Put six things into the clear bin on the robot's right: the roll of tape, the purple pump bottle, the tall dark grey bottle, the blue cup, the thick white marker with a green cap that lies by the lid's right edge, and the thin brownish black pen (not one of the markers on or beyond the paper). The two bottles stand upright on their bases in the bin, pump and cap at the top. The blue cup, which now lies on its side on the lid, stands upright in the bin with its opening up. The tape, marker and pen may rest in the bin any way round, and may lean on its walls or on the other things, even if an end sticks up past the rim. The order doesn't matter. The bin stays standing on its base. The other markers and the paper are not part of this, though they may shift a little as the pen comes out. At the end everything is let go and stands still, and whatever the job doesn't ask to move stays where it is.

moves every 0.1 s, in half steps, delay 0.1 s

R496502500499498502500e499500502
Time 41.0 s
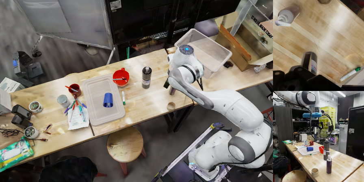C563 R555765403494600504445500416088e622695297

R483506501498494506500e495500504
R464512505498490515500e489498507
R449520513498488522500e481498512
R442522518499486528500e477498514
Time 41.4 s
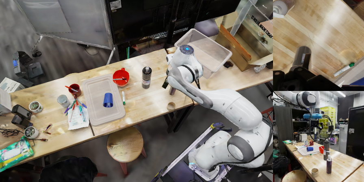C563 R550766403487599503450496414088e621694298

R436522523501484532500e475498517
R433522531504484535500e474498522
R436524542507488538500e472498525
R445524553512492538500e471500527
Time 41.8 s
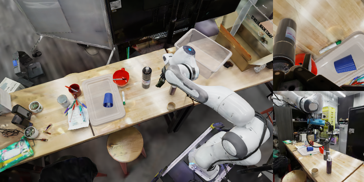C563 R537770408464593501462487408088e616694301

R458522559515496536500e471500527
R473524566517502532500e475502529
R487528570518506528500e476502530
R500534568519510522500e478504531
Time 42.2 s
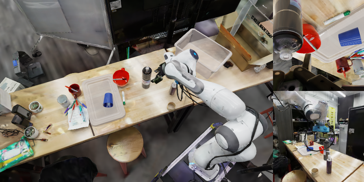C563 R530775421443581510466488407088e611694307

R513534565520512517500e480504528
R522534559518512513500e484504525
R527534550514512509500e487504525
R528530541511512505500e489504521
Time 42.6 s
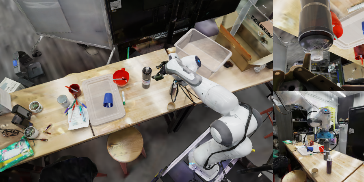C563 R533782434436572525459496409088e608695312

R521522527510510504500e491502514
R512512515506506502500e496502507
R505506508e498500503
hold
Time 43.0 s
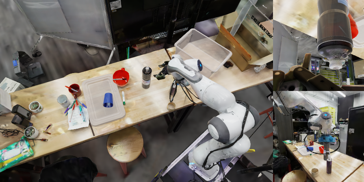C563 R537786439436570533454500411088e606695315

hold
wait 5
R490510505
R480520509
R463538517
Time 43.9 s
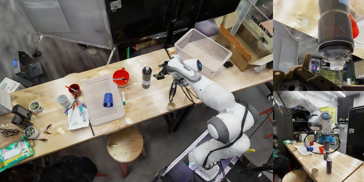C563 R536787439436570533454500411088e605696317

R455548523
R465534518
R470528517
R475520513
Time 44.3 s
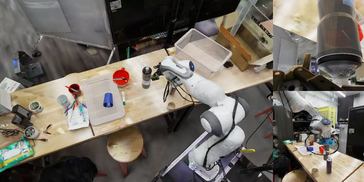C563 R528796443436570533454500411088e600698325

R472528515
R477526514
R484514511
R487510506
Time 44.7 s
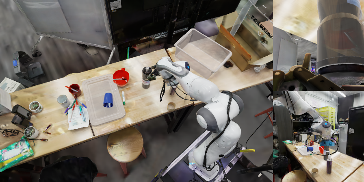C563 R524801446436570533454500411088e597701330

R487514506
R489512507
R492504505
R493504503
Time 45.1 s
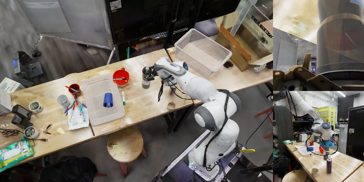C563 R521803447436570533454500411088e595702332

R492508502
R490510505
R492506505500500500460
R496500502500500500460
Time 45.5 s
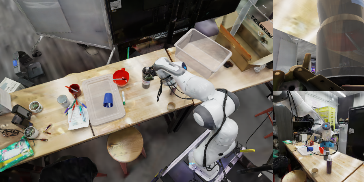C563 R520805447436570533454500411086e594703334

R500500500500500500460
R500500500500500500460
R500500500500500500460
R500500500500500500460
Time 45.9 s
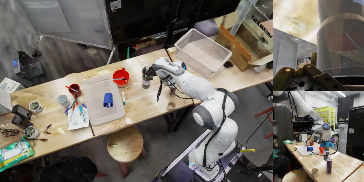C563 R520805448436570533454500411072e594703334

R500482500500500500460
R500464500
R510432506500504500490
R519416512499508502490
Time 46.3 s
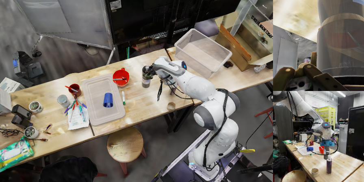C563 R520800448437570533453500411072e595702332

R538412526500516500490
R549416535500522500490
R555418544498526499490
R553418543498526499490
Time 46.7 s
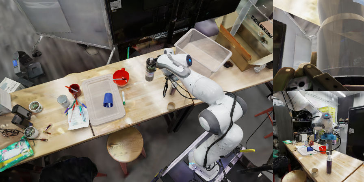C563 R528783455441569542442500418072e599699326

R555416544498526499490
R553416543500526500490
R555416544500524500490
R555416544500526500490
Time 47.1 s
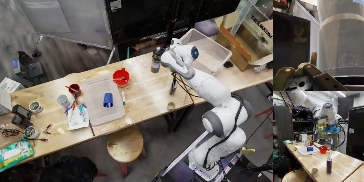C563 R539765465450569552428500431072e603697323

R550426541498524499490
R544432535498522499490
R533450526498516499490
R526464519499510497490
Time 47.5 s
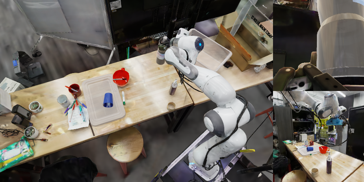C563 R549751473459569560417500444072e604697322

R510484506
R503494502
hold
hold
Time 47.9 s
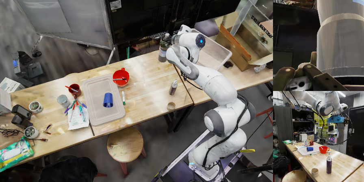C563 R551747474462570561416500446072e605697323

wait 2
R523500524500508500490e499504513
R585508579498524499490e495516549
R668522646498544496490e499534596
R732536679499558494490e516554628
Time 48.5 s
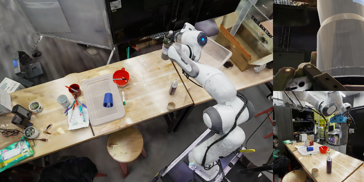C563 R563748484469570565410500457072e605699328

R751540665501560498490e538564628
R726534621503550502490e549560599
R650522569502532504490e540542561
R553504524501512503490e517516522
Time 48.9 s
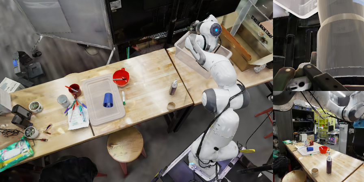C563 R613757514497570572400501495072e611710350

R490494501
R486496496
R507502497
R508504498
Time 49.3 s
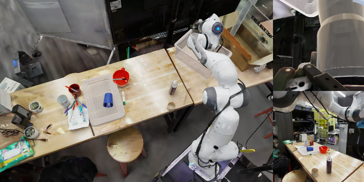C563 R615757515498569572400500498072e613712352

hold
hold
hold
R498526511e500510514
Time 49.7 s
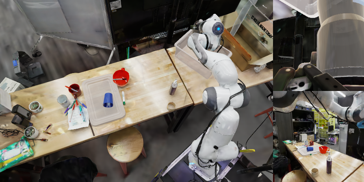C563 R615757515498570572400500498072e613713353

R494592536e500540545
R491674563e503578582
R490722572e504608599
R492702554e504606583
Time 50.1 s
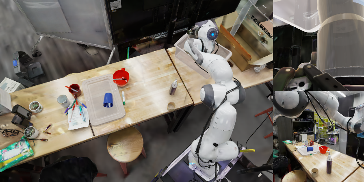C563 R614782522498570571400499498072e613721361

R493622526e503568547
R497536508e503522514
R500496500
hold
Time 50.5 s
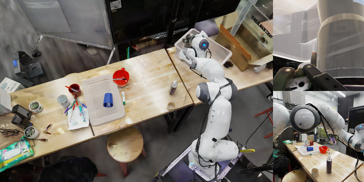C563 R612804528498569572400500498072e613734372

hold
hold
hold
hold
hold
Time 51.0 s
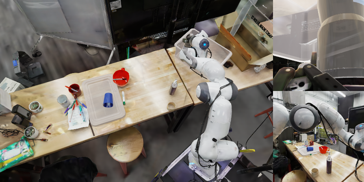C563 R613804527498570572400500498072e613734371

hold
R500500500500498500515
R500498500500498500515
R500498500500500500515
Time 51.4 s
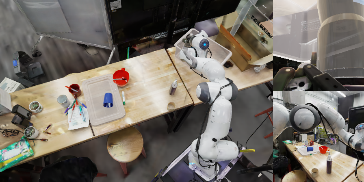C563 R613804528498569572400500498075e614734371

R498500499498500499509
R498490485
R504474472
R505450447
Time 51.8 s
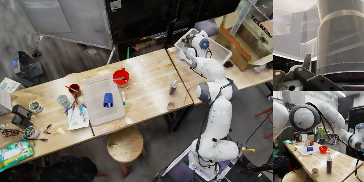C563 R612803527498570572400500497087e614733371

R504438429
R513426423502492501500
R526422424502484501500
R541426436500480500492
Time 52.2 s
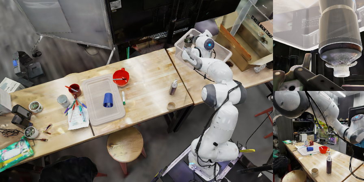C563 R614788514496569572400500494087e616718359

R539432442499480502492
R520450461499484502493
R514466471500488500500
R501490487500494500500
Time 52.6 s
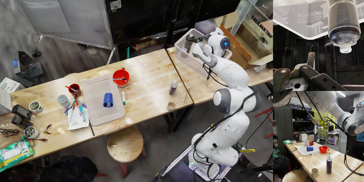C563 R622775504488569571402500483078e624709347

R497498493
hold
hold
hold
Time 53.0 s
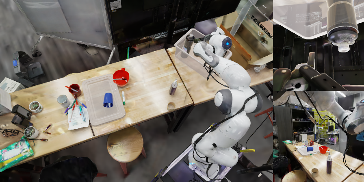C563 R622774503486569571402500481078e625708346

R499502497500498500500e501500498
R497514489497494498500e499498497
R495528478492490495500e496496495
R492540467488486493500e491492492
R492548457488482490500e487490487
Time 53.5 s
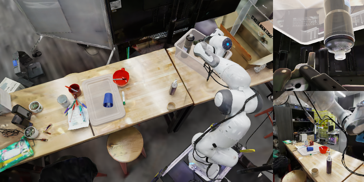C563 R621778500484572567403502476078e625708345

R489558446485478490500e485488486
R487564435483474489500e485488483
R485564427482470491500e484486480
R482562420484468492500e483486478
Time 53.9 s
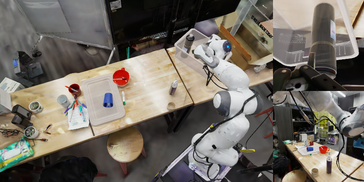C563 R619791488479581555409505459078e622705342

R479560413484464495500e482486477
R476556407487462499500e483484475
R473550405488462504500e484484473
R471542404491462506500e485486472
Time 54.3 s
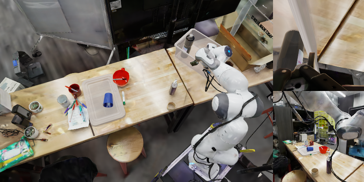C563 R614802472471586541421502438078e619703338

R465536405495460508500e486486470
R460526406500462512500e489486469
R459518411502464515500e490486468
R460512418505466518500e490488470
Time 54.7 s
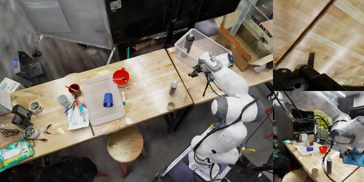C563 R606811450454585525445495417078e617700331

R457504426507470519500e492490471
R457500433510472518500e494490472
R460494439513476517500e494490472
R467490451513480517500e496492476
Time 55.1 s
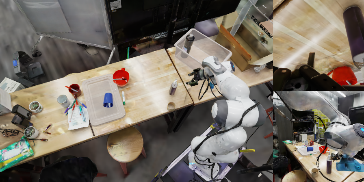C563 R597812435438577518466494406078e615698326

R472490459511484516500e498494480
R475490468510486514500e500496486
R483490478508490510500e499496487
R491494487506496506500e501498491
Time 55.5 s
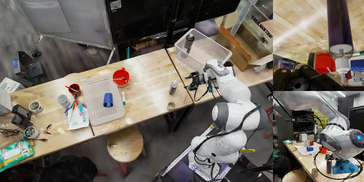C563 R591810427429568516477499403078e615697322

R496496495e500498496
hold
hold
hold
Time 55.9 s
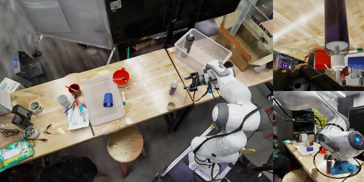C563 R591810426427567516478500402078e615696321

hold
R488510500
R478520501
R459538505
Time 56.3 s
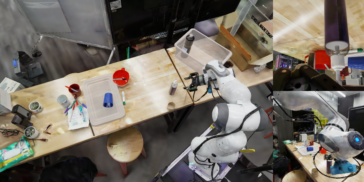C563 R589810426427567516478500402078e614697322

R451546510
R464534508
R473528509
R476522508
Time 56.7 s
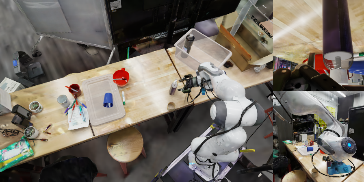C563 R581818427428567516478500402078e614698327

R469530509
R476524508
R485514509
R487512506
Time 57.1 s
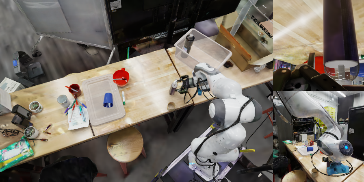C563 R576822428428567516478500402078e613699330

R485516505
R487514506
R490510505
R490510505
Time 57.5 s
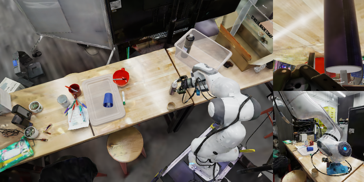C563 R574824428428567516478500402078e613700332

R488512504
R492508505500500500460
R495504504500500500460
R498502503500500500460
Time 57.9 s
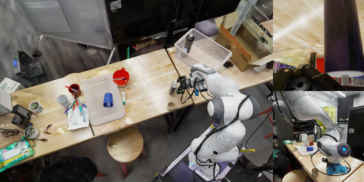C563 R572826429428567516478500402070e612700334

R499502502500500500460
R499502502500500500460
R499502502500500500460
R499502502500500500460
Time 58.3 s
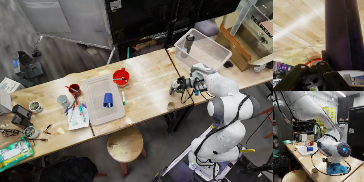C563 R572826429428567516478500402047e612700333

R499482502500500500460
R501462503
R512430519500504500490
R523410531499508502490
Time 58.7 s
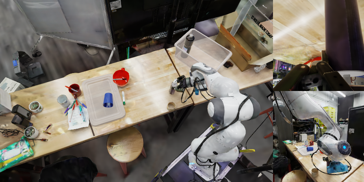C563 R572822430428567517477500403047e612700332

R539412555499514502490
R548424570499518502490
R550430581500520500490
R549430580498520499490
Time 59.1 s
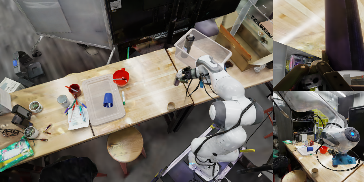C563 R580805443430567526466500406047e613698327

R549430580498520499490
R550430581500522500490
R550430581500522500490
R550430579500520500490
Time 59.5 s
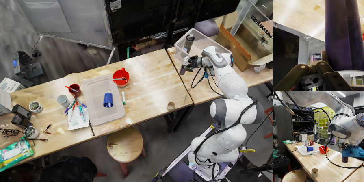C563 R591791460435567537451500413047e615699330

R549428580498520499490
R552428582499520502490
R549434576500518500490
R543438570500518500490
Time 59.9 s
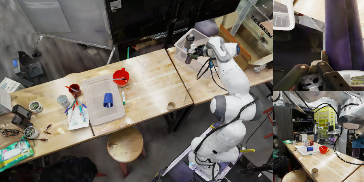C563 R601778477441567546439500421047e616701335

R532452551498514499490
R520464536498508499490
R510484514
R505492503
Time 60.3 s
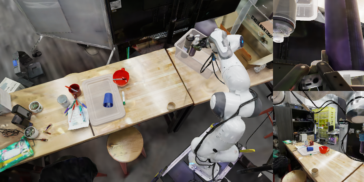C563 R607770486446567551432500427047e618703339

R500494496
R499494497
R501494498
R501494498
R501494498
R499496497
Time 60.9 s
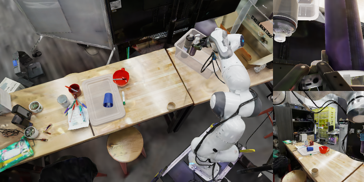C563 R607769487446567550432500427047e618704340

hold
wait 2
R515504517500506500490e504506512
R559516561497522498490e517526541
R613532614496540495490e533554580
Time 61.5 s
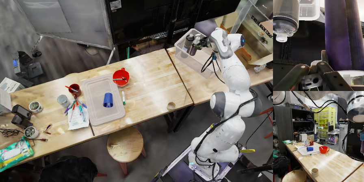C563 R610769489448568552429499430047e619705342

R647542645498550496490e547580605
R653538639503552499490e551590599
R636522607505546503490e547582575
R589510565505530503490e533554542
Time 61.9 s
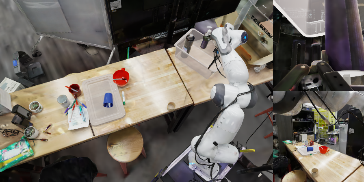C563 R639777514470569566409500459047e626718358

R533502526503510502490e515524517
R498496506
R496494500
hold
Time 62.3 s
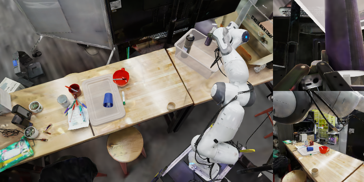C563 R647778520475567570406500467047e630724362

hold
hold
hold
hold
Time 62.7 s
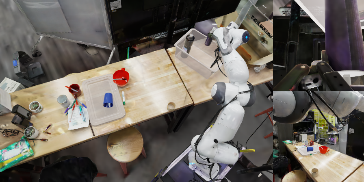C563 R647778519475567570406500467047e630724363

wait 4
R495520511e503514511
R487570536e503550537
R473636566e505600567
R466684580e502642584
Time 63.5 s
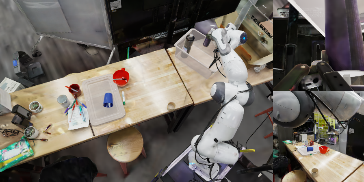C563 R646782521474567570406499466047e630726364

R465688570e496652573
R473654547e492632550
R484594525e493586526
R495530511e496534510
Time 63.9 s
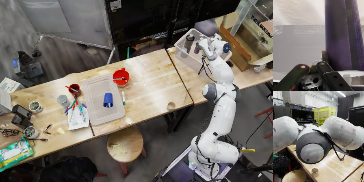C563 R638823534475567570406500467047e630755378

hold
hold
hold
hold
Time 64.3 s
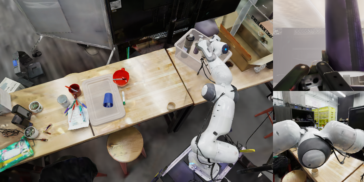C563 R638825535475567570406500467047e629759379

hold
hold
hold
R500498500500500500521
R500498500500500500521
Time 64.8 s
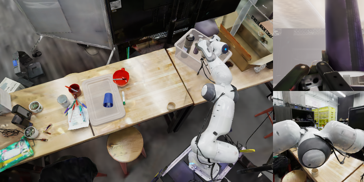C563 R638825535475567570406500467047e629759379

R500500500500500500521
R498502499500500500514
R505492484500500500505
R511476471
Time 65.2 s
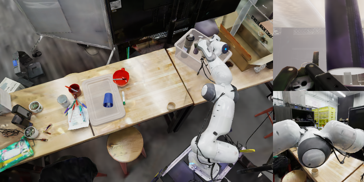C563 R638824535475567570406500467068e629756379

R512448444498498499500
R509436425
R489432408493494496509
R469438403490490494509
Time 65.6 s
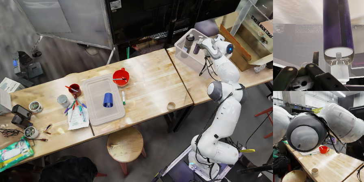C563 R641814524475568569406500466069e631740372

R458444410488490493514
R462448417489492491507
R476466437493494493508
R481476455493496496500
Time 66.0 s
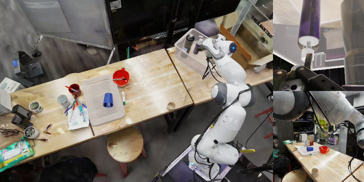C563 R633801507475574562409503460085e628720359

R491492480
R497500493
hold
hold
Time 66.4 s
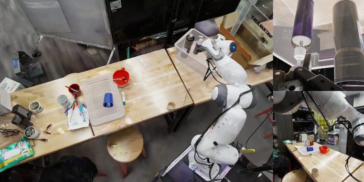C563 R632799503475576560409503459087e626716355

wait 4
R485504493499496497500e495496497
R448512474494488494500e481486488
R395522441487476487500e462470474
R358526403482466479500e443454455
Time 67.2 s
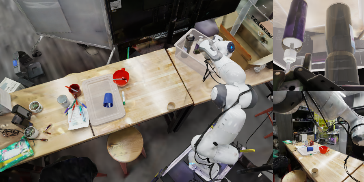C563 R624802500473578556412505452087e624715354

R341534367478458474500e433446437
R343544333476454471500e436444422
R357548306474450467500e444446408
R382548286474450467500e455450396
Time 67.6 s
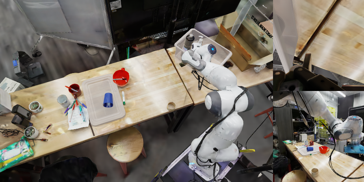C563 R591810471474590534435510425087e612705342

R410548275475452468500e469456391
R438546279479454470500e487464390
R462546290482458472500e503472398
R482540314484462476500e514480410
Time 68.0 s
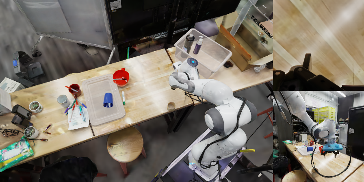C563 R572820426488599511469506405087e606697322

R498534345486468482500e521488426
R506526386490476486500e520492446
R508514434495486492500e513496468
R504504474e507498485
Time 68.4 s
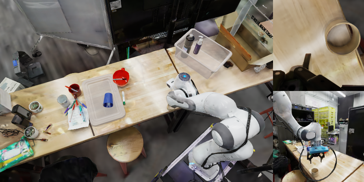C563 R571826399499600501489500401087e609694308

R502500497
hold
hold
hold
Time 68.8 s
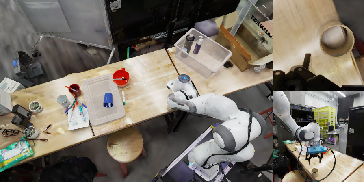C563 R571827396500600500492500400087e609694307

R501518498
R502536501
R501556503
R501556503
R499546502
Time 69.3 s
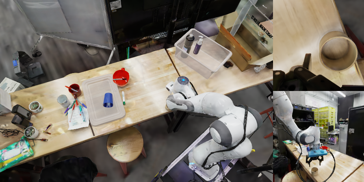C563 R572835396500600500492500400087e607695312

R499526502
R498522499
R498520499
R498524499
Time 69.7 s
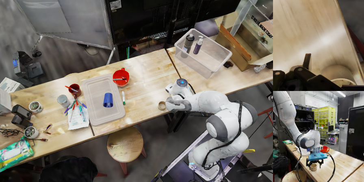C563 R572840396500600500492500400087e605696317

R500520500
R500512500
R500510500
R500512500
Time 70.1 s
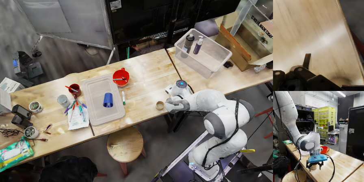C563 R572844396500600500492500400087e603697321

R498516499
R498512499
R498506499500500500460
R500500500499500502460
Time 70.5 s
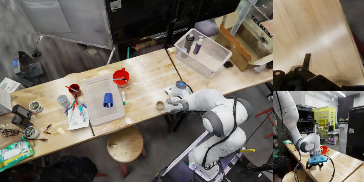C563 R572847396500600500492500400085e602697323

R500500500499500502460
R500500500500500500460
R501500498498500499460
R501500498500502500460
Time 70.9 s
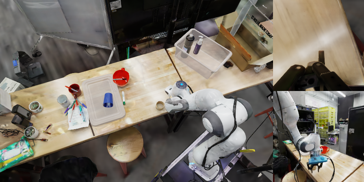C563 R572847396500600500492500400050e602697323

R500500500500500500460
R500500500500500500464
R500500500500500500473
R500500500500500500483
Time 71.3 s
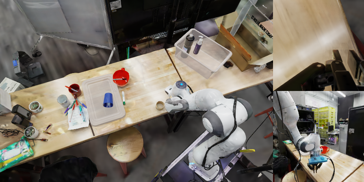C563 R572847396500600500492500400012e602697323

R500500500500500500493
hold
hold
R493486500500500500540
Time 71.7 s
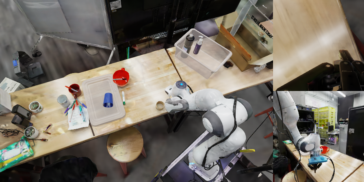C563 R572847396500600500492500400000e603697323

R483470501500500500540
R464444501500500500540
R451432500500500500540
R449450499498500499540
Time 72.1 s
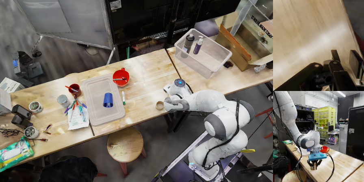C563 R568842397500600500492500400021e603696320

R459476498498500499540
R470492502498500499540
R475492503500500500539
R478490501500500500530
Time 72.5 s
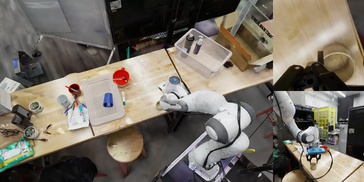C563 R558834397500600500492500400061e603696316

R487494499500500500522
R488496500500500500513
R487496501
R484496499
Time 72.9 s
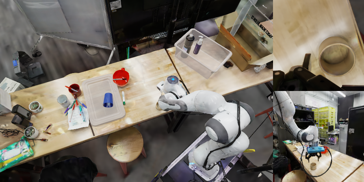C563 R555833397499600500492500400088e603696316

R484496499
R486496500
R493498500
R497500501
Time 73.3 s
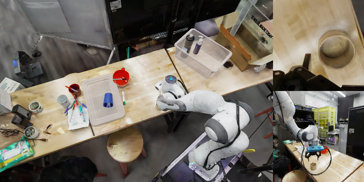C563 R552832397499600500492500400088e602696317

hold
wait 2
R494512501
R490526505
R486540508
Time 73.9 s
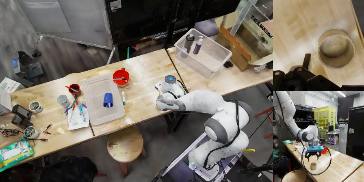C563 R552833397500600500492500400088e601696318

R487542506
R491534504
R494518501
R497514501
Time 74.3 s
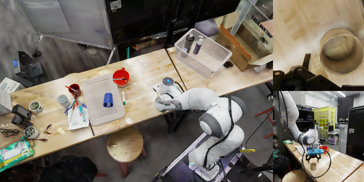C563 R550841398500600500492499400088e598698324

R497514501
R497520501
R499516502
R500512500
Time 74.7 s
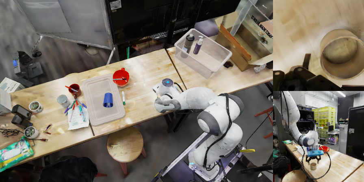C563 R550844398500600500492499400088e597700327

R500512500
R500514500
R499510502501500498460
R499504502501500498460
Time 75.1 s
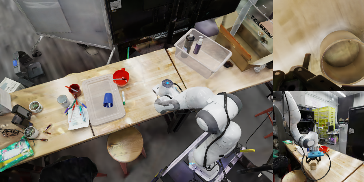C563 R550847398500600500492500400086e596700328

R499500502500500500460
R500500500500500500460
R500500500500500500460
R500500500500500500460
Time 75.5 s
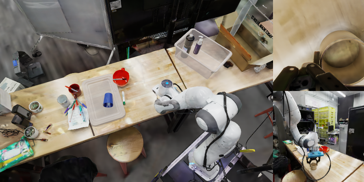C563 R549847398500600500492500400066e596700329

R500482500500500500460
R500466500
R504434500500496500490
R509416501500494500490
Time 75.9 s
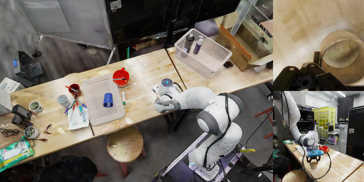C563 R549843399500600500492500400066e597699326

R516410508499490502490
R520416513499484502490
R517440511497486501490
R510458506498492499490
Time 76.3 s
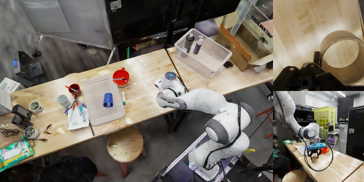C563 R553826401500600500501500400066e603696316

R502482501
R502494501
hold
hold
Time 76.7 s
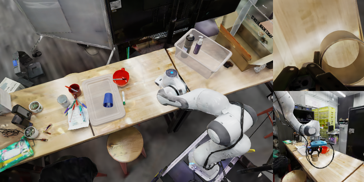C563 R553822401500600499503499400066e604695314

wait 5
R502498508e499500502
R510490532502506501490e497502512
R520480569503512502490e495506527
R535472605503518502490e492510547
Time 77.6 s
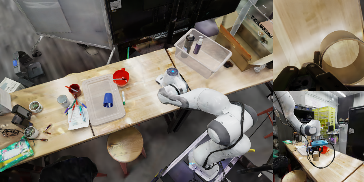C563 R555820406499600501500501400066e604695315

R554468631503524502490e491514563
R576462650503528502490e496520571
R600458660505530503490e503524578
R624454663505532503490e514528582
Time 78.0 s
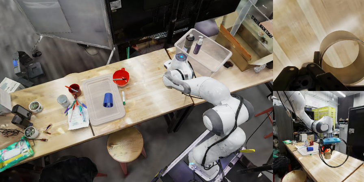C563 R569813433498600506482505402066e604698326

R647454661507534504490e525534584
R664456648506534502490e533538582
R679458632506534502490e541542578
R690462610506534502490e548544570
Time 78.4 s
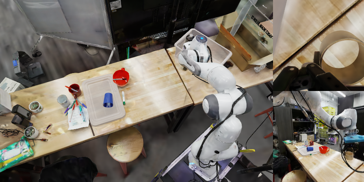C563 R602803465499599512457511410066e610705341

R692464590507530500490e553544562
R679470568506528499490e552542552
R659474548504524498490e549540543
R633480532503520499490e544534532
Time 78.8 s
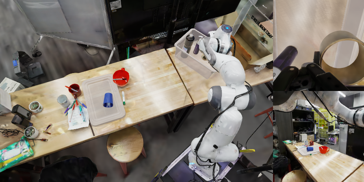C563 R642796482503598518438516423066e620712352

R597486519503514499490e533526523
R553494510502508501490e518516513
R513500506e505508508
R495502504
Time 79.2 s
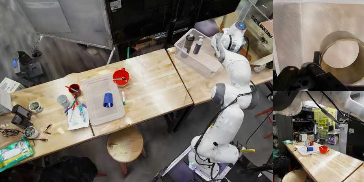C563 R661793485505598519432517429066e627717356

R496502502
hold
hold
R496502502
hold
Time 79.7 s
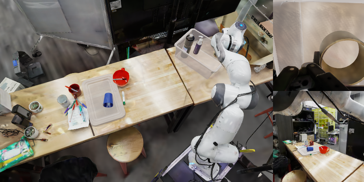C563 R660793485504598519432517429066e627717356

hold
hold
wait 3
R502530504496500500490e503514514
R504606509489500503490e511548542
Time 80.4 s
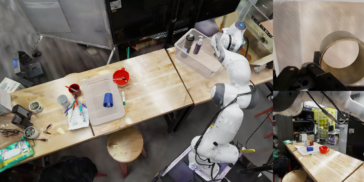C563 R660794485504598519432516429066e627719358

R505698515479500503490e520592574
R504748509476502504490e524624586
R498724499479502503490e519620571
R495636492486500503490e512576538
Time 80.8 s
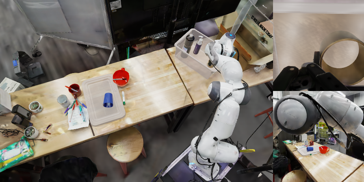C563 R660835485501600504431503428066e630735370

R498540496e505526510
R501494498
hold
hold
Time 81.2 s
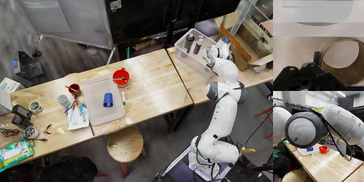C563 R660846485500600499431500428066e631743374

hold
hold
hold
hold
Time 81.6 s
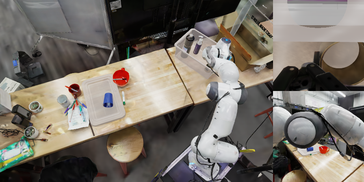C563 R660846484500600499431500428066e631743374

hold
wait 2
R500500500500500500514
R500500500500500500514
R500500500500500500514
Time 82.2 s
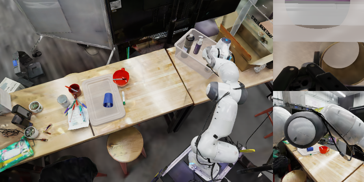C563 R660846484500600499431500428069e631743374

R500500500500500500508
R500482500
R500464500
R500430496
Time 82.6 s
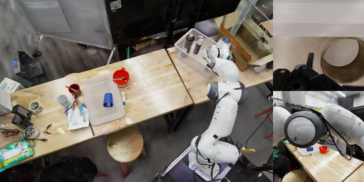C563 R660844485500600500431500428080e631742373

R499410490
R498396485
R496394481
R475400480500508500493
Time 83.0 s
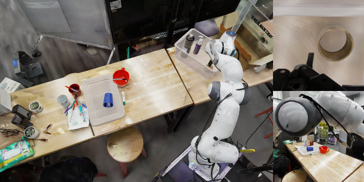C563 R660824483500600500431500428080e630733369

R456406477500514500493
R426424475500518500486
R414436474499522502491
R410448474499524502483
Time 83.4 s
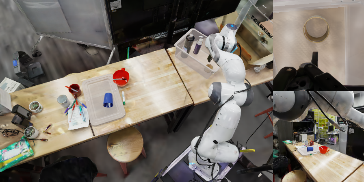C563 R649806479500600500423500436067e625722361

R410448474500526500489
R408446473500526500482
R407446475500526500490
R418450477498524499483
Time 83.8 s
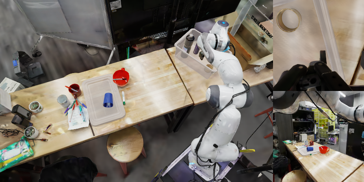C563 R629794474500600500413500451046e618714354

R426454479498522499492
R446468485500516500489
R463478488500510500500
R487494494
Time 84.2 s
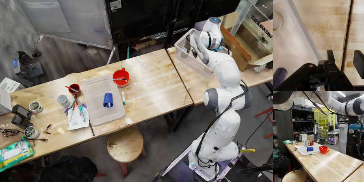C563 R615785470500600500407500464031e613709349

hold
hold
hold
hold
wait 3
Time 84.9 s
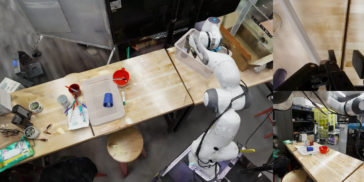C563 R614785469500600500406500465029e612709349

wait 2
R487502501e496502502
R452508508e487506509
R403516515e473512516
R351528515e457520523
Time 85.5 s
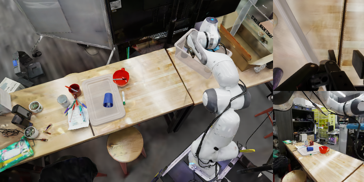C563 R608786470500600500406500465029e610710350

R312536509500498500500e442524525
R278542495e428530523
R247546478499498497500e413536521
R225552449e400542513
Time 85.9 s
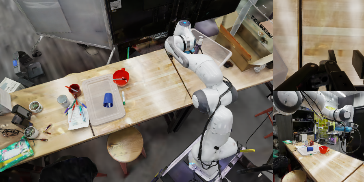C563 R566794470499600499407499463029e597715354

R210556419e391544500
R208558385501498498500e387546484
R213560352e384548470
R223562321503498499500e385550454
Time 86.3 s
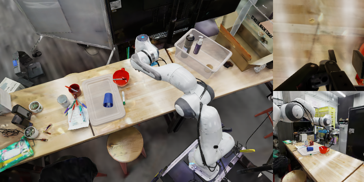C563 R504806448500600498408499461029e575724352

R244564294e391550441
R275562276503498499500e400550430
R306558267e411550423
R339552271e425548420
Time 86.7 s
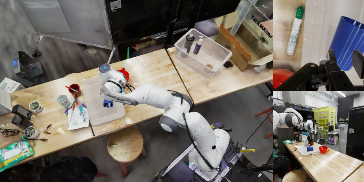C563 R452820402501600499409500459029e553734339

R373548285502500501500e439544421
R403540309e455536429
R432532341502500501500e466528441
R457522385e478522456
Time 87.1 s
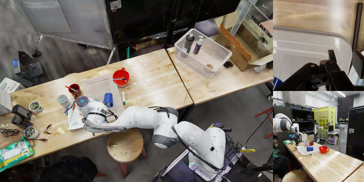C563 R428829361500600499409500458029e541742324

R477512438e489510476
R492504486e498504496
R500500507
R501500506
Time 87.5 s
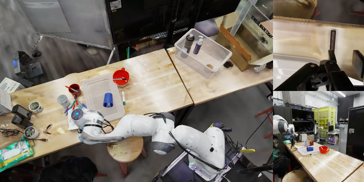C563 R422832344500600500409500458029e538746318

hold
hold
hold
hold
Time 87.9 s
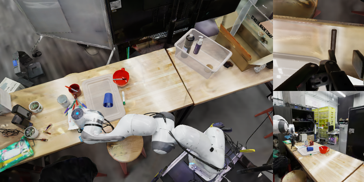C563 R422832345500600500409500458029e538746318

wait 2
R501516503
R501534506
R499554509500502500500
R497556508
R496546507500504500500
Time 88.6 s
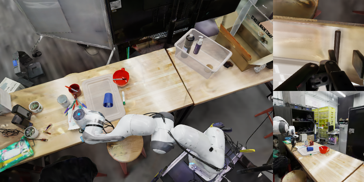C563 R422840346501600500409501459029e537748319

R498526503
R498520503
R499522502
R499526502
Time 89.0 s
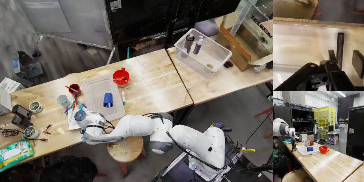C563 R422846346501600500408501460029e536751319

R497522501
R497510501
R497508501
R499514502
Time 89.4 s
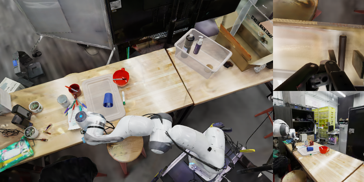C563 R422849346501600500408500460029e536753320

R499518502
R497512501
R497504501502500501471
R497502501500500500471
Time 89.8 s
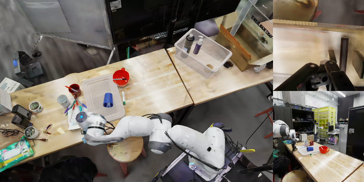C563 R422852346500600500408500460027e536754320

R500502500500500500474
R500502500500500500484
R500502500500500500491
R500500500500500500491
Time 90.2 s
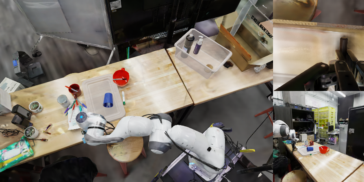C563 R422852346500600500408500460009e536754320

R500500500500500500491
hold
hold
hold
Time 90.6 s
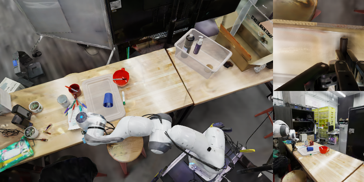C563 R422852346500600500408500460009e536754320

hold
hold
hold
R507496485
R515490469
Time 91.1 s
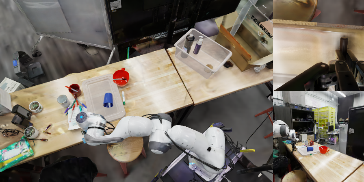C563 R422852346500600500408500460009e536753319

R523488448
R525488442
R527490442
R527488442
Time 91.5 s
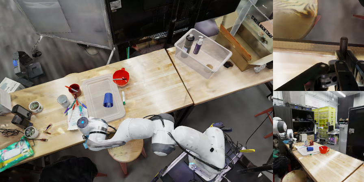C563 R426850336501600500408500460009e538744315

R535456449502498501491
R538426455
R559416500503490499491
R575430535504482498491
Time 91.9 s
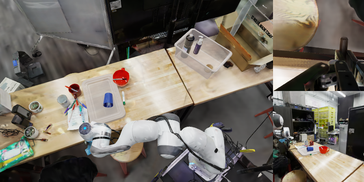C563 R433839327500600500409500458009e545731312

R584446558504480498491
R579444555504480500491
R579438543504480500491
R578438545504480500491
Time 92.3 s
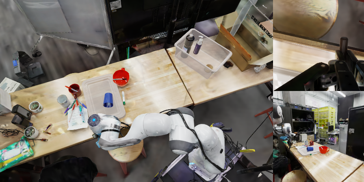C563 R449826337501600503416503446009e558716313

R580442550504480500491
R577442551504480500491
R573446546504482500491
R566448542504484500491
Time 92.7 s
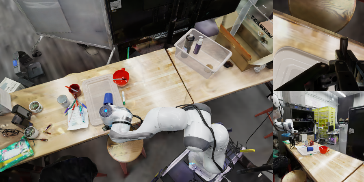C563 R465814348500600506424504435009e572705313

R548464528504488498491
R533474519503490499491
R512490507501494498491
R505498503
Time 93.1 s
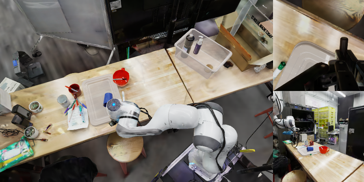C563 R474807354500600508429506429009e581701313

hold
hold
hold
hold
hold
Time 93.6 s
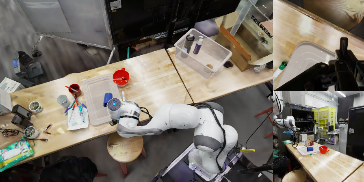C563 R474807354501600508430506429009e582701313

hold
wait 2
R503498511e501500503
R508498540e499502509
R518498584502500501491e500504519
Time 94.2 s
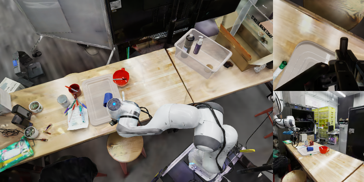C563 R474807356501600508430506429009e582701313

R531500628503498502491e498506529
R548500660506496502491e502508539
R570500686506498499491e503510547
R595498706506498499491e508512555
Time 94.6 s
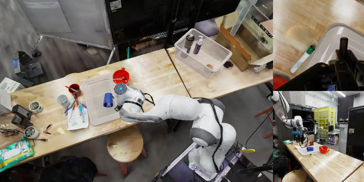C563 R483806384500599511430508429009e582702320

R621496720507496500491e514514561
R654496725508496498491e524514563
R687496722508496495491e532516565
R715496711509496494491e541518566
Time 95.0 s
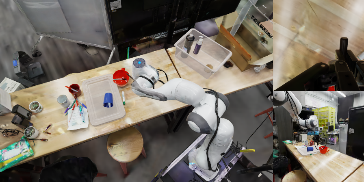C563 R512806430502599517432513428009e586705332

R741494695510496492491e550518563
R761494667508496491491e559516556
R773494641506496490491e564518552
R776494613505498489491e568518545
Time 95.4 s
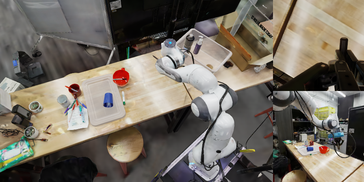C563 R566805469508597523434522428009e597708344

R772494582505498489491e569516536
R755492552503496488491e568514527
R734492529503496488491e564512519
R702494514502498489491e555512514
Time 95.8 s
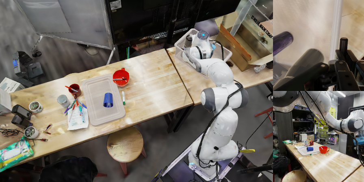C563 R623803484516595526437530428009e612711352

R660496504501498491491e546510510
R615498497499498494491e532508506
R563498497e518504502
R517498499e504500500
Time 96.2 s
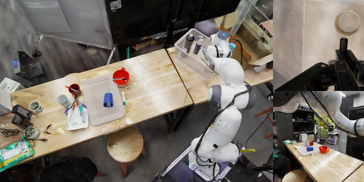C563 R655803485522594526440534428009e620713354

R494498501
R493498500
hold
hold
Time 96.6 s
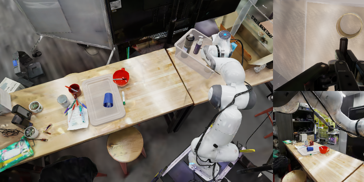C563 R656803485521594526440534427009e621714354

hold
R501510506e498506506
R500540526e502526530
R499584554e505558560
R498626574e509590584
R497644576e508608585
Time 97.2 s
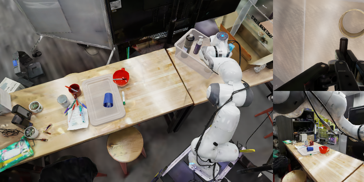C563 R655814491521594525440533427009e622721361

R494644565e505612574
R493632552e503606559
R491610537e499588542
R496566521e499556523
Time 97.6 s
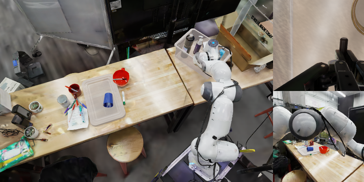C563 R654844502521594525440533427009e623741375

R499520509e500518507
R501494503
hold
hold
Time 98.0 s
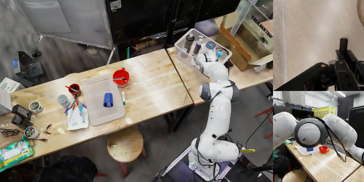C563 R653849504521594526440533427009e623748377

hold
R500500500501500498514
R501500498501500498513
R500500500500500500512
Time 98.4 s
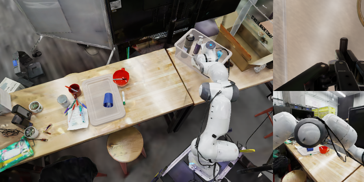C563 R653849504522594526440534427014e623748377

hold
R500482500
R499468497
R496442491
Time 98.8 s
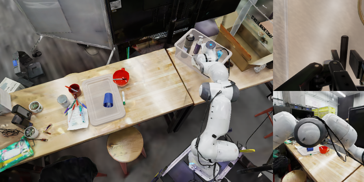C563 R653847504522594526440534428021e623746377

R492426483
R488414471499506502500
R484412462501510503500
R478412453502520504500
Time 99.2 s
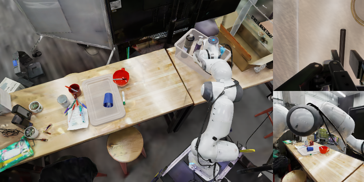C563 R652831501522594526438533429021e621735372

R476416447501530506500
R476418445500532507506
R476418447500532507506
R480426452501530506506
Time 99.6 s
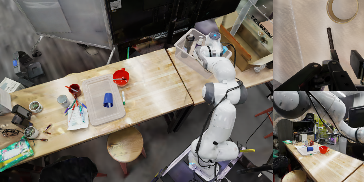C563 R647813491522595522423531444025e617721362

R482436458501526506500
R486456470501518503500
R493470477501514503500
R499488490500508500500
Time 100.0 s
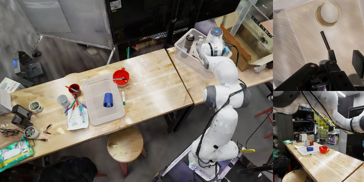C563 R643801483522596520414529458029e615713354

hold
hold
hold
hold
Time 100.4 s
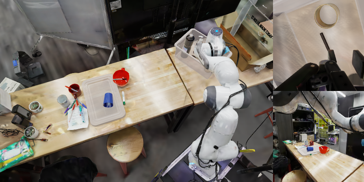C563 R643800482522596519413528460029e614712353

hold
hold
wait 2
R487504501e497500501
R454510506501502503500e489502503
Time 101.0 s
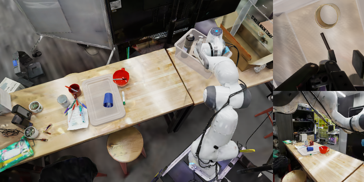C563 R643800483523595519413529460029e614713353

R404520510502504508500e475504506
R354528510503504511500e462506507
R318536504503506511500e452508505
R288540492503508511500e443510504
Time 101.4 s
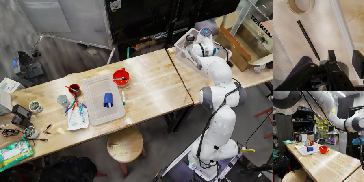C563 R626803484519596520411525462029e610713354

R265546475500510512500e435512502
R252548455499512513500e431512497
R244550433498512515500e427514492
R242550411496512514500e425512484
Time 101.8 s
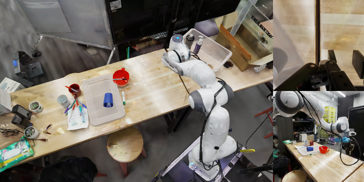C563 R570814477511598518406516469029e594716354

R251550388494512513500e424512478
R266550372495514511500e427512473
R289546362495514511500e435510468
R314542357495512508500e440510467
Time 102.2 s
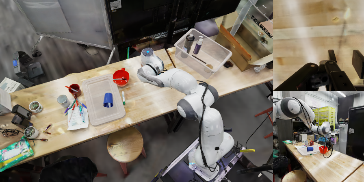C563 R518825453503599514403506478029e579719349

R342536360494510506500e448510467
R371530371494510506500e454508468
R401524390495508504500e465506473
R432518420495506504500e477504481
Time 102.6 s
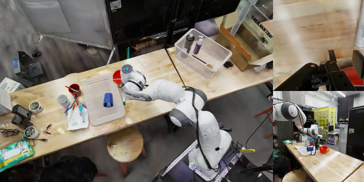C563 R486832424500599510401501485029e568721342

R465510454e488504490
R490504486e497500498
hold
hold
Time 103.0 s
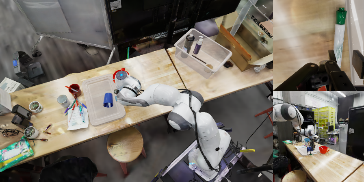C563 R479834415499600509401500487029e565721340

hold
hold
R498516499
R500530500
R500548504
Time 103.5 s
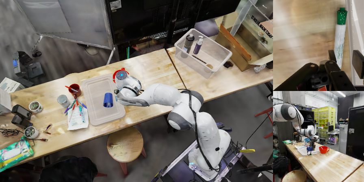C563 R479834415499600509401500487029e565722340

R498548506
R498540506
R498522503
R501516503
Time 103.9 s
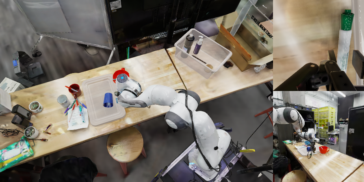C563 R479845416499600508401500487029e562726343

R501516503
R500520504
R498518503
R498508503
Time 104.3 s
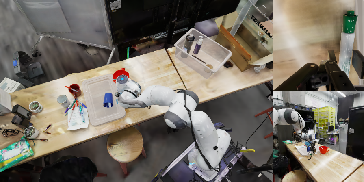C563 R479848416499600508401500487029e561728343

R501506503
R501510503
R501516503
R500512504500500500471
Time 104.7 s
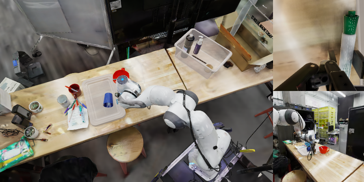C563 R479850416499600508401500487029e561729344

R500504504500500500471
R501498503500500500474
R500500500500500500483
R501500498500500500483
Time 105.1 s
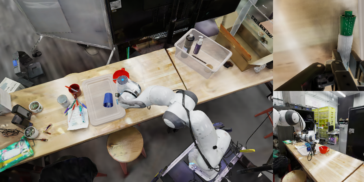C563 R479851417498600509401500487017e560729344

R500500500500500500483
R500482500
R500464500
R516436501501496498490
R532422501502492497490
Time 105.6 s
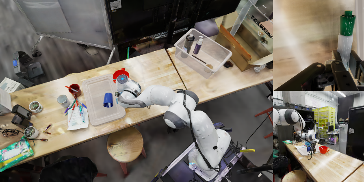C563 R479847417498600509401500486017e562727343

R563422504502488497490
R580428508502482497490
R589436509505480496490
R586434507507480497490
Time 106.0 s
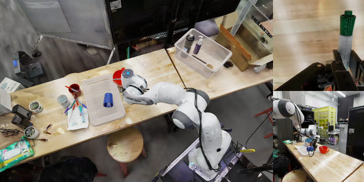C563 R491831419500599510403502476017e571716339

R576440503504482498490
R574444506504484498490
R554462508504488498490
R537474502503490499490
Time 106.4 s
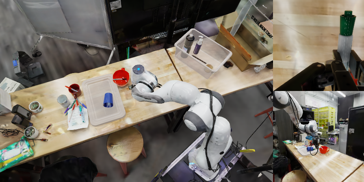C563 R507818420500599514407505464017e582706333

R514490500
R506498502
hold
hold
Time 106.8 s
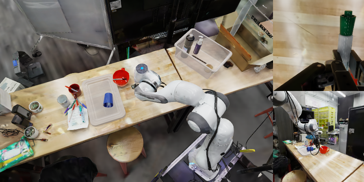C563 R510816420500599514408506461017e585704331

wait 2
R508498514e498502506
R532494554501500498490e503506518
R573484610504500498490e510514537
R620478658505502496490e518520554
R663472683506500494490e529524566
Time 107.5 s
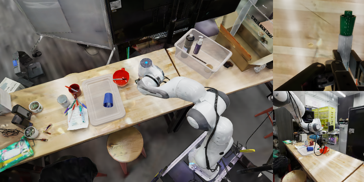C563 R520814435501599517408507462017e587706336

R703468692505500492490e540530572
R745464690506500490490e555534575
R781462672507500488490e568536571
R804462644506500487490e580536565
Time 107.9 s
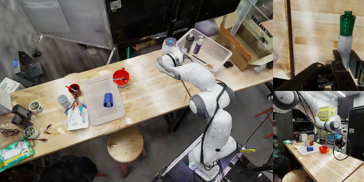C563 R559808470506598521408514463017e595711348

R812462609504502486490e585538556
R802464572501502487490e587538545
R776468539500500488490e583534533
R732474514499500490490e572528521
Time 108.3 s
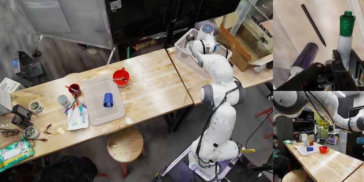C563 R633800495517595525410525465017e614718360

R669480502498500492490e555522514
R594490498e531514508
R528496501e510506504
R496498502
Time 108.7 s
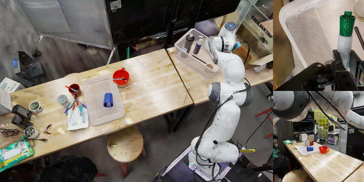C563 R665797495522595524411529465017e625723362

R494498501
R504498498
R504500498
hold
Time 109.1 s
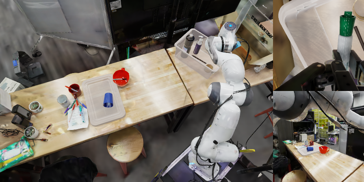C563 R664796495522595524411529465017e625723363

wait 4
R500512507501498498490e500508507
R501548529500490496490e503532525
R501598558502480494490e509570550
R501642577500472493490e511606569
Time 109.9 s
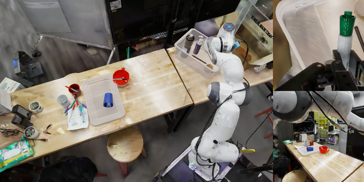C563 R664802498522594525413530460017e625727365

R501662577501468491490e511624569
R496660563501468491490e507626556
R491648549503472492490e505616541
R491620532502478494490e502596527
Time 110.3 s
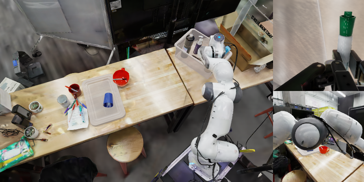C563 R663836511522593529426535442017e627749377

R494570520502486497490e500560514
R499520509501494498490e500522504
R499496502
hold
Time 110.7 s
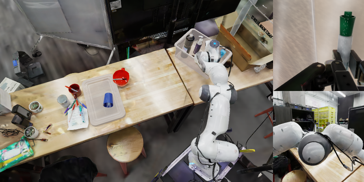C563 R662849515521592532432537436017e627761380

hold
hold
R501498498500500500514
R500498500500500500513
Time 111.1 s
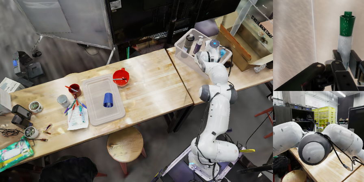C563 R662849515521592532433537436017e627761380

R500498500500500500513
R500500500500500500505
R500482500
R498464499
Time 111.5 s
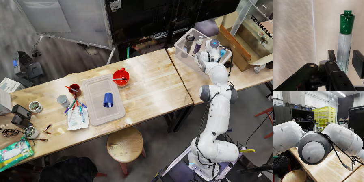C563 R662849514521592532433537436030e627761380

R495432490
R491416480
R488402471502502497500
R486400463505504492500
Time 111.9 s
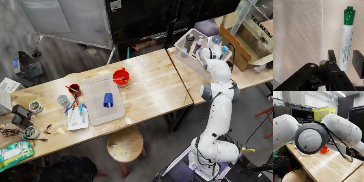C563 R661834513522592532433538437030e625749377

R479404454512508481500
R475406449515512476500
R475408446517514473500
R479406447516514470500
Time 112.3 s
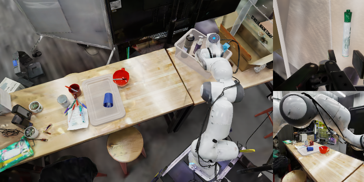C563 R657813504535585538435552444030e617728367

R483412452517512473506
R482422458515512476506
R489444469511508483500
R492458479509506486500
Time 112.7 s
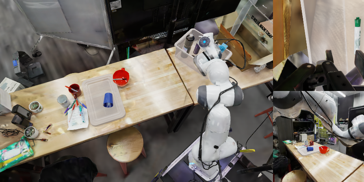C563 R653795495552573543441568456036e607715356

R497484489504504493500
R500496496
hold
hold
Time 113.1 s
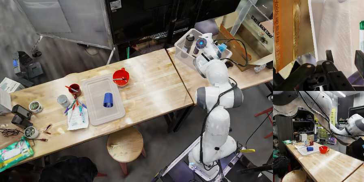C563 R653792493557570544443571459036e604713353

hold
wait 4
R482504503500498500500e496500500
R431514504498492499500e482500498
R358530505496484495500e464502494
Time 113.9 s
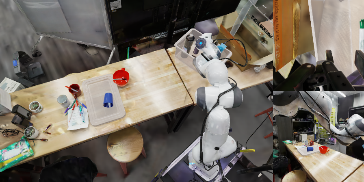C563 R650792494556570545444572458036e603713353

R290544495495480492500e444502488
R243550480496474491500e431502482
R210550457500468488500e423502473
R186550425504464486500e417502462
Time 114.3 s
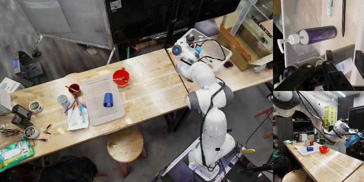C563 R603801492551568553457573447036e592714350

R174546391510460485500e415502451
R314524428507478493500e451502469
R320520410509474494500e452500463
R272520378513458494500e448502451
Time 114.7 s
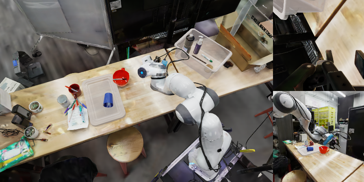C563 R547809474542561567476578443036e576715342

R295522378512468496500e452500453
R319512353517476492500e451502443
R310506355516458501500e465500447
R344512369514466504500e470500453
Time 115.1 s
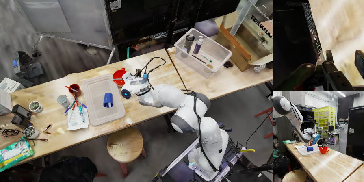C563 R504813448523554581494584446036e567715332

R365504339518476502500e466500438
R359500345515462507500e476500447
R329504288517452511500e473500431
R376496299519468507500e477500428
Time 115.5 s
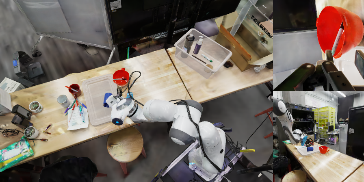C563 R469814412496544590504590456036e561715321

R421494370511476509500e489500458
R462500441504484505500e498498485
R489502479502492501500e500498496
R500500496
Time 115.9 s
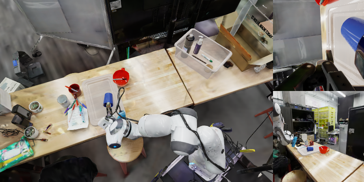C563 R453814386480537591506593463036e558715312

R503496502
hold
hold
hold
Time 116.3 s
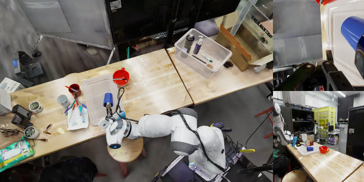C563 R453814386480537591506593464036e558715312

hold
hold
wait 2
R495516504504504500500
R492530509509506501500
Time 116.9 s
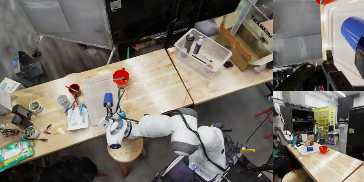C563 R454814386480537591506593464036e557716311

R482554517517508503500
R477564521520508506500
R483550520517508503500
R485534528511506502500
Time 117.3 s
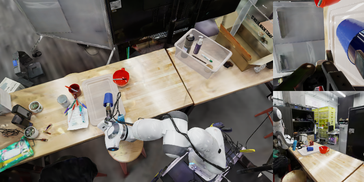C563 R452824389484526595503597474036e549725311

R487518536505504503500
R491524541503502502500
R490524527504500500500
R493514519
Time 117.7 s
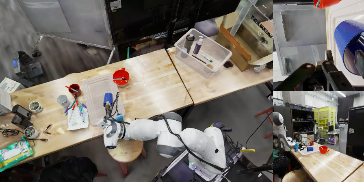C563 R450829396486522597502598478036e544733312

R494504517
R496504521
R494508520
R495506511
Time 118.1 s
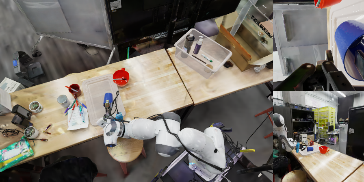C563 R449830400486521597501598479036e542735314

R496506510
R497504512
R497506517
R497506512
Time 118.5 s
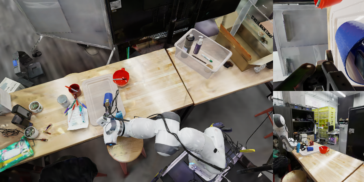C563 R448831402486520597501598480036e542736314

R497506505500502500464
R497504501500502500464
R499504502500502500468
R500502500500500500478
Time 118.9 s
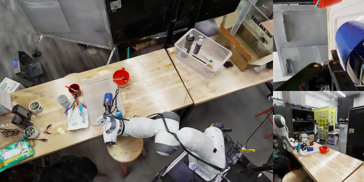C563 R448831403487520597501598480017e542737315

R502502501500500500487
R500502500500500500495
R500502500499500502495
hold
R500484500
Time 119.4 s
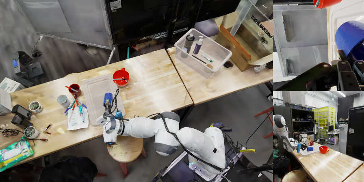C563 R448831403487521597501598479004e542737315

R500468500
R503436502497502501496
R511420502492504502496
R520408506484510507496
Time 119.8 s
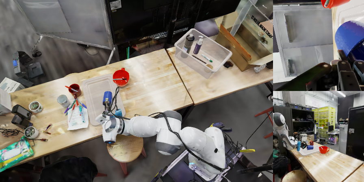C563 R448825403487521597500598479004e544734315

R526404507479514511496
R527412510478516512496
R523420505479514511496
R518446505484510507496
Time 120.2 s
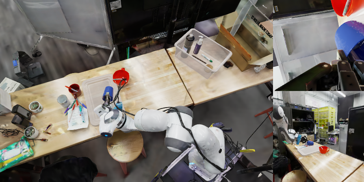C563 R453803406494534594489593466004e554720316

R513462501490506505496
R507488500
hold
hold
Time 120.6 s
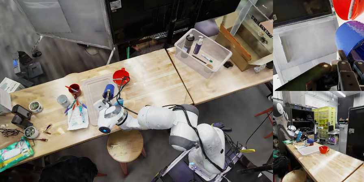C563 R455797406497539592485591461004e559716317

hold
hold
R506498509500502500496e501500503
R528494539496512502496e506498513
R561490579492524505496e511498528
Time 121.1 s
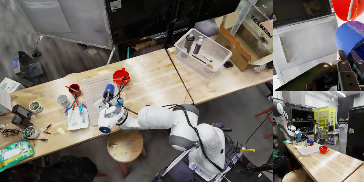C563 R456797408499539592484591461004e559716318

R595486616489534507496e520496543
R626486638486540510496e528496553
R655484652484548514496e535494557
R685482657483556515496e543496563
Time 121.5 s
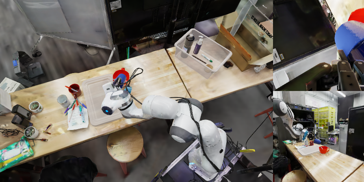C563 R479794433520547586466586461004e564715326

R710478654481560519496e551496565
R730478642481562523496e559494563
R747478625481564526496e570492558
R758478604482564529496e575494554
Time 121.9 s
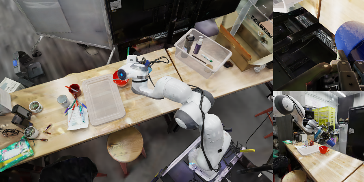C563 R526790465546562563438573473004e575714339

R758476582484564533496e579494547
R755472561488562535496e583492538
R747470540490558534496e583492529
R732472521495552535496e583492519
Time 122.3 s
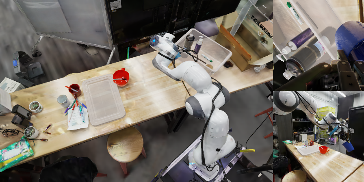C563 R582784481552579532416554503004e592712349

R717470504498548534496e579492510
R694468492499544532496e571494504
R667470487501538529496e561496501
R637472485504530524496e552496497
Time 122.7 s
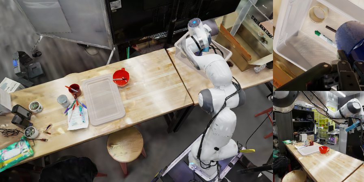C563 R627778482540591515412533534004e608711351

R609478481504524519496e542496493
R576482481503518514496e530496493
R539490491502510508496e515500498
R508498498e506502502
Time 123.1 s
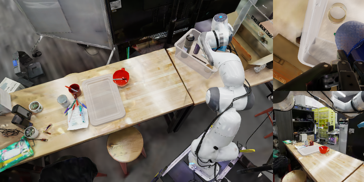C563 R649773479530595512416521549004e616710350

R496502500
hold
hold
hold
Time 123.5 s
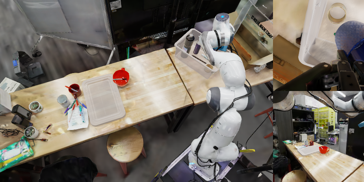C563 R649773478529595512416520550004e617710350

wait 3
R497536512498502506496e505512515
R488626542502506520496e514540549
R484730570505514536496e528578584
R494788574508524540496e537606599
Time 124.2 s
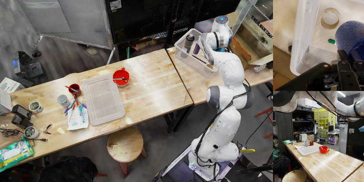C563 R647789482521597511416512553004e619715355

R502756546507528538496e537604580
R498652522506520525496e523566545
R496544507504508509496e507520511
R489500498
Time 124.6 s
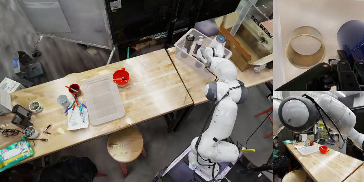C563 R648833491502599514425492566005e625732369

R494500498
hold
hold
hold
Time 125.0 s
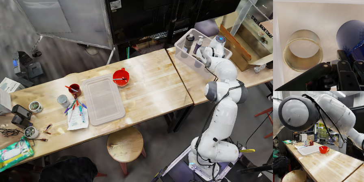C563 R647833490501599513426492566004e625732369

hold
R502500501500500500519
R502500501500500500519
R502500501500500500518
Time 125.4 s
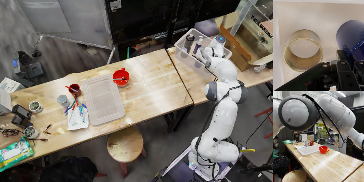C563 R647833490501599513426492566010e625732369

R500500500500500500509
R499482502
R499466502
R499436497
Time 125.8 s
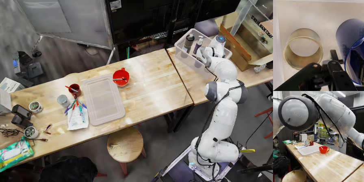C563 R647831491501599514425492566024e624731369

R500418496
R499402497
R498398499
R500398500499500502520
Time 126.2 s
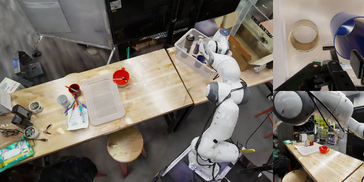C563 R647814491501599514425492566024e624726365

R501398498499500502520
R501398498499500502537
R499396497497500501528
R498406499497500501535
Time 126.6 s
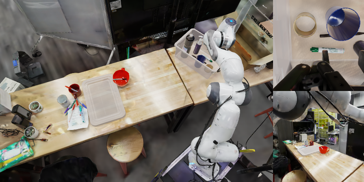C563 R647792491501599514425492566050e623723363

R500416500500500500526
R501444503500500500524
R502462501500502500515
R502484501498502499506
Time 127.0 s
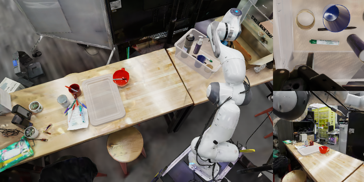C563 R647776490501599514425492566084e623723363

R502496501
R502504501
hold
hold
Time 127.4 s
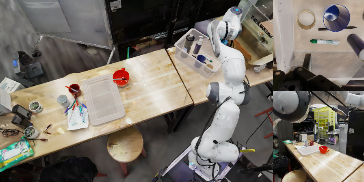C563 R647775490501599513425492566087e624724364

hold
hold
hold
hold
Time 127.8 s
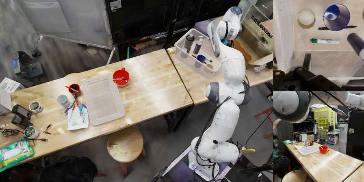C563 R647775491502599513426492566087e624724364

hold
hold
hold
hold
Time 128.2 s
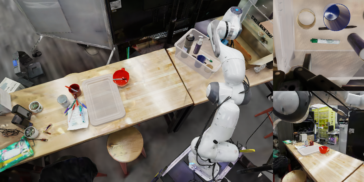C563 R647775491502599513426492566087e624724364

hold
hold
hold
hold
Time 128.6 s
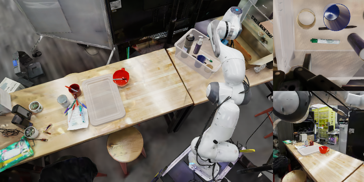C563 R647775491502599513426492566087e624724364

done
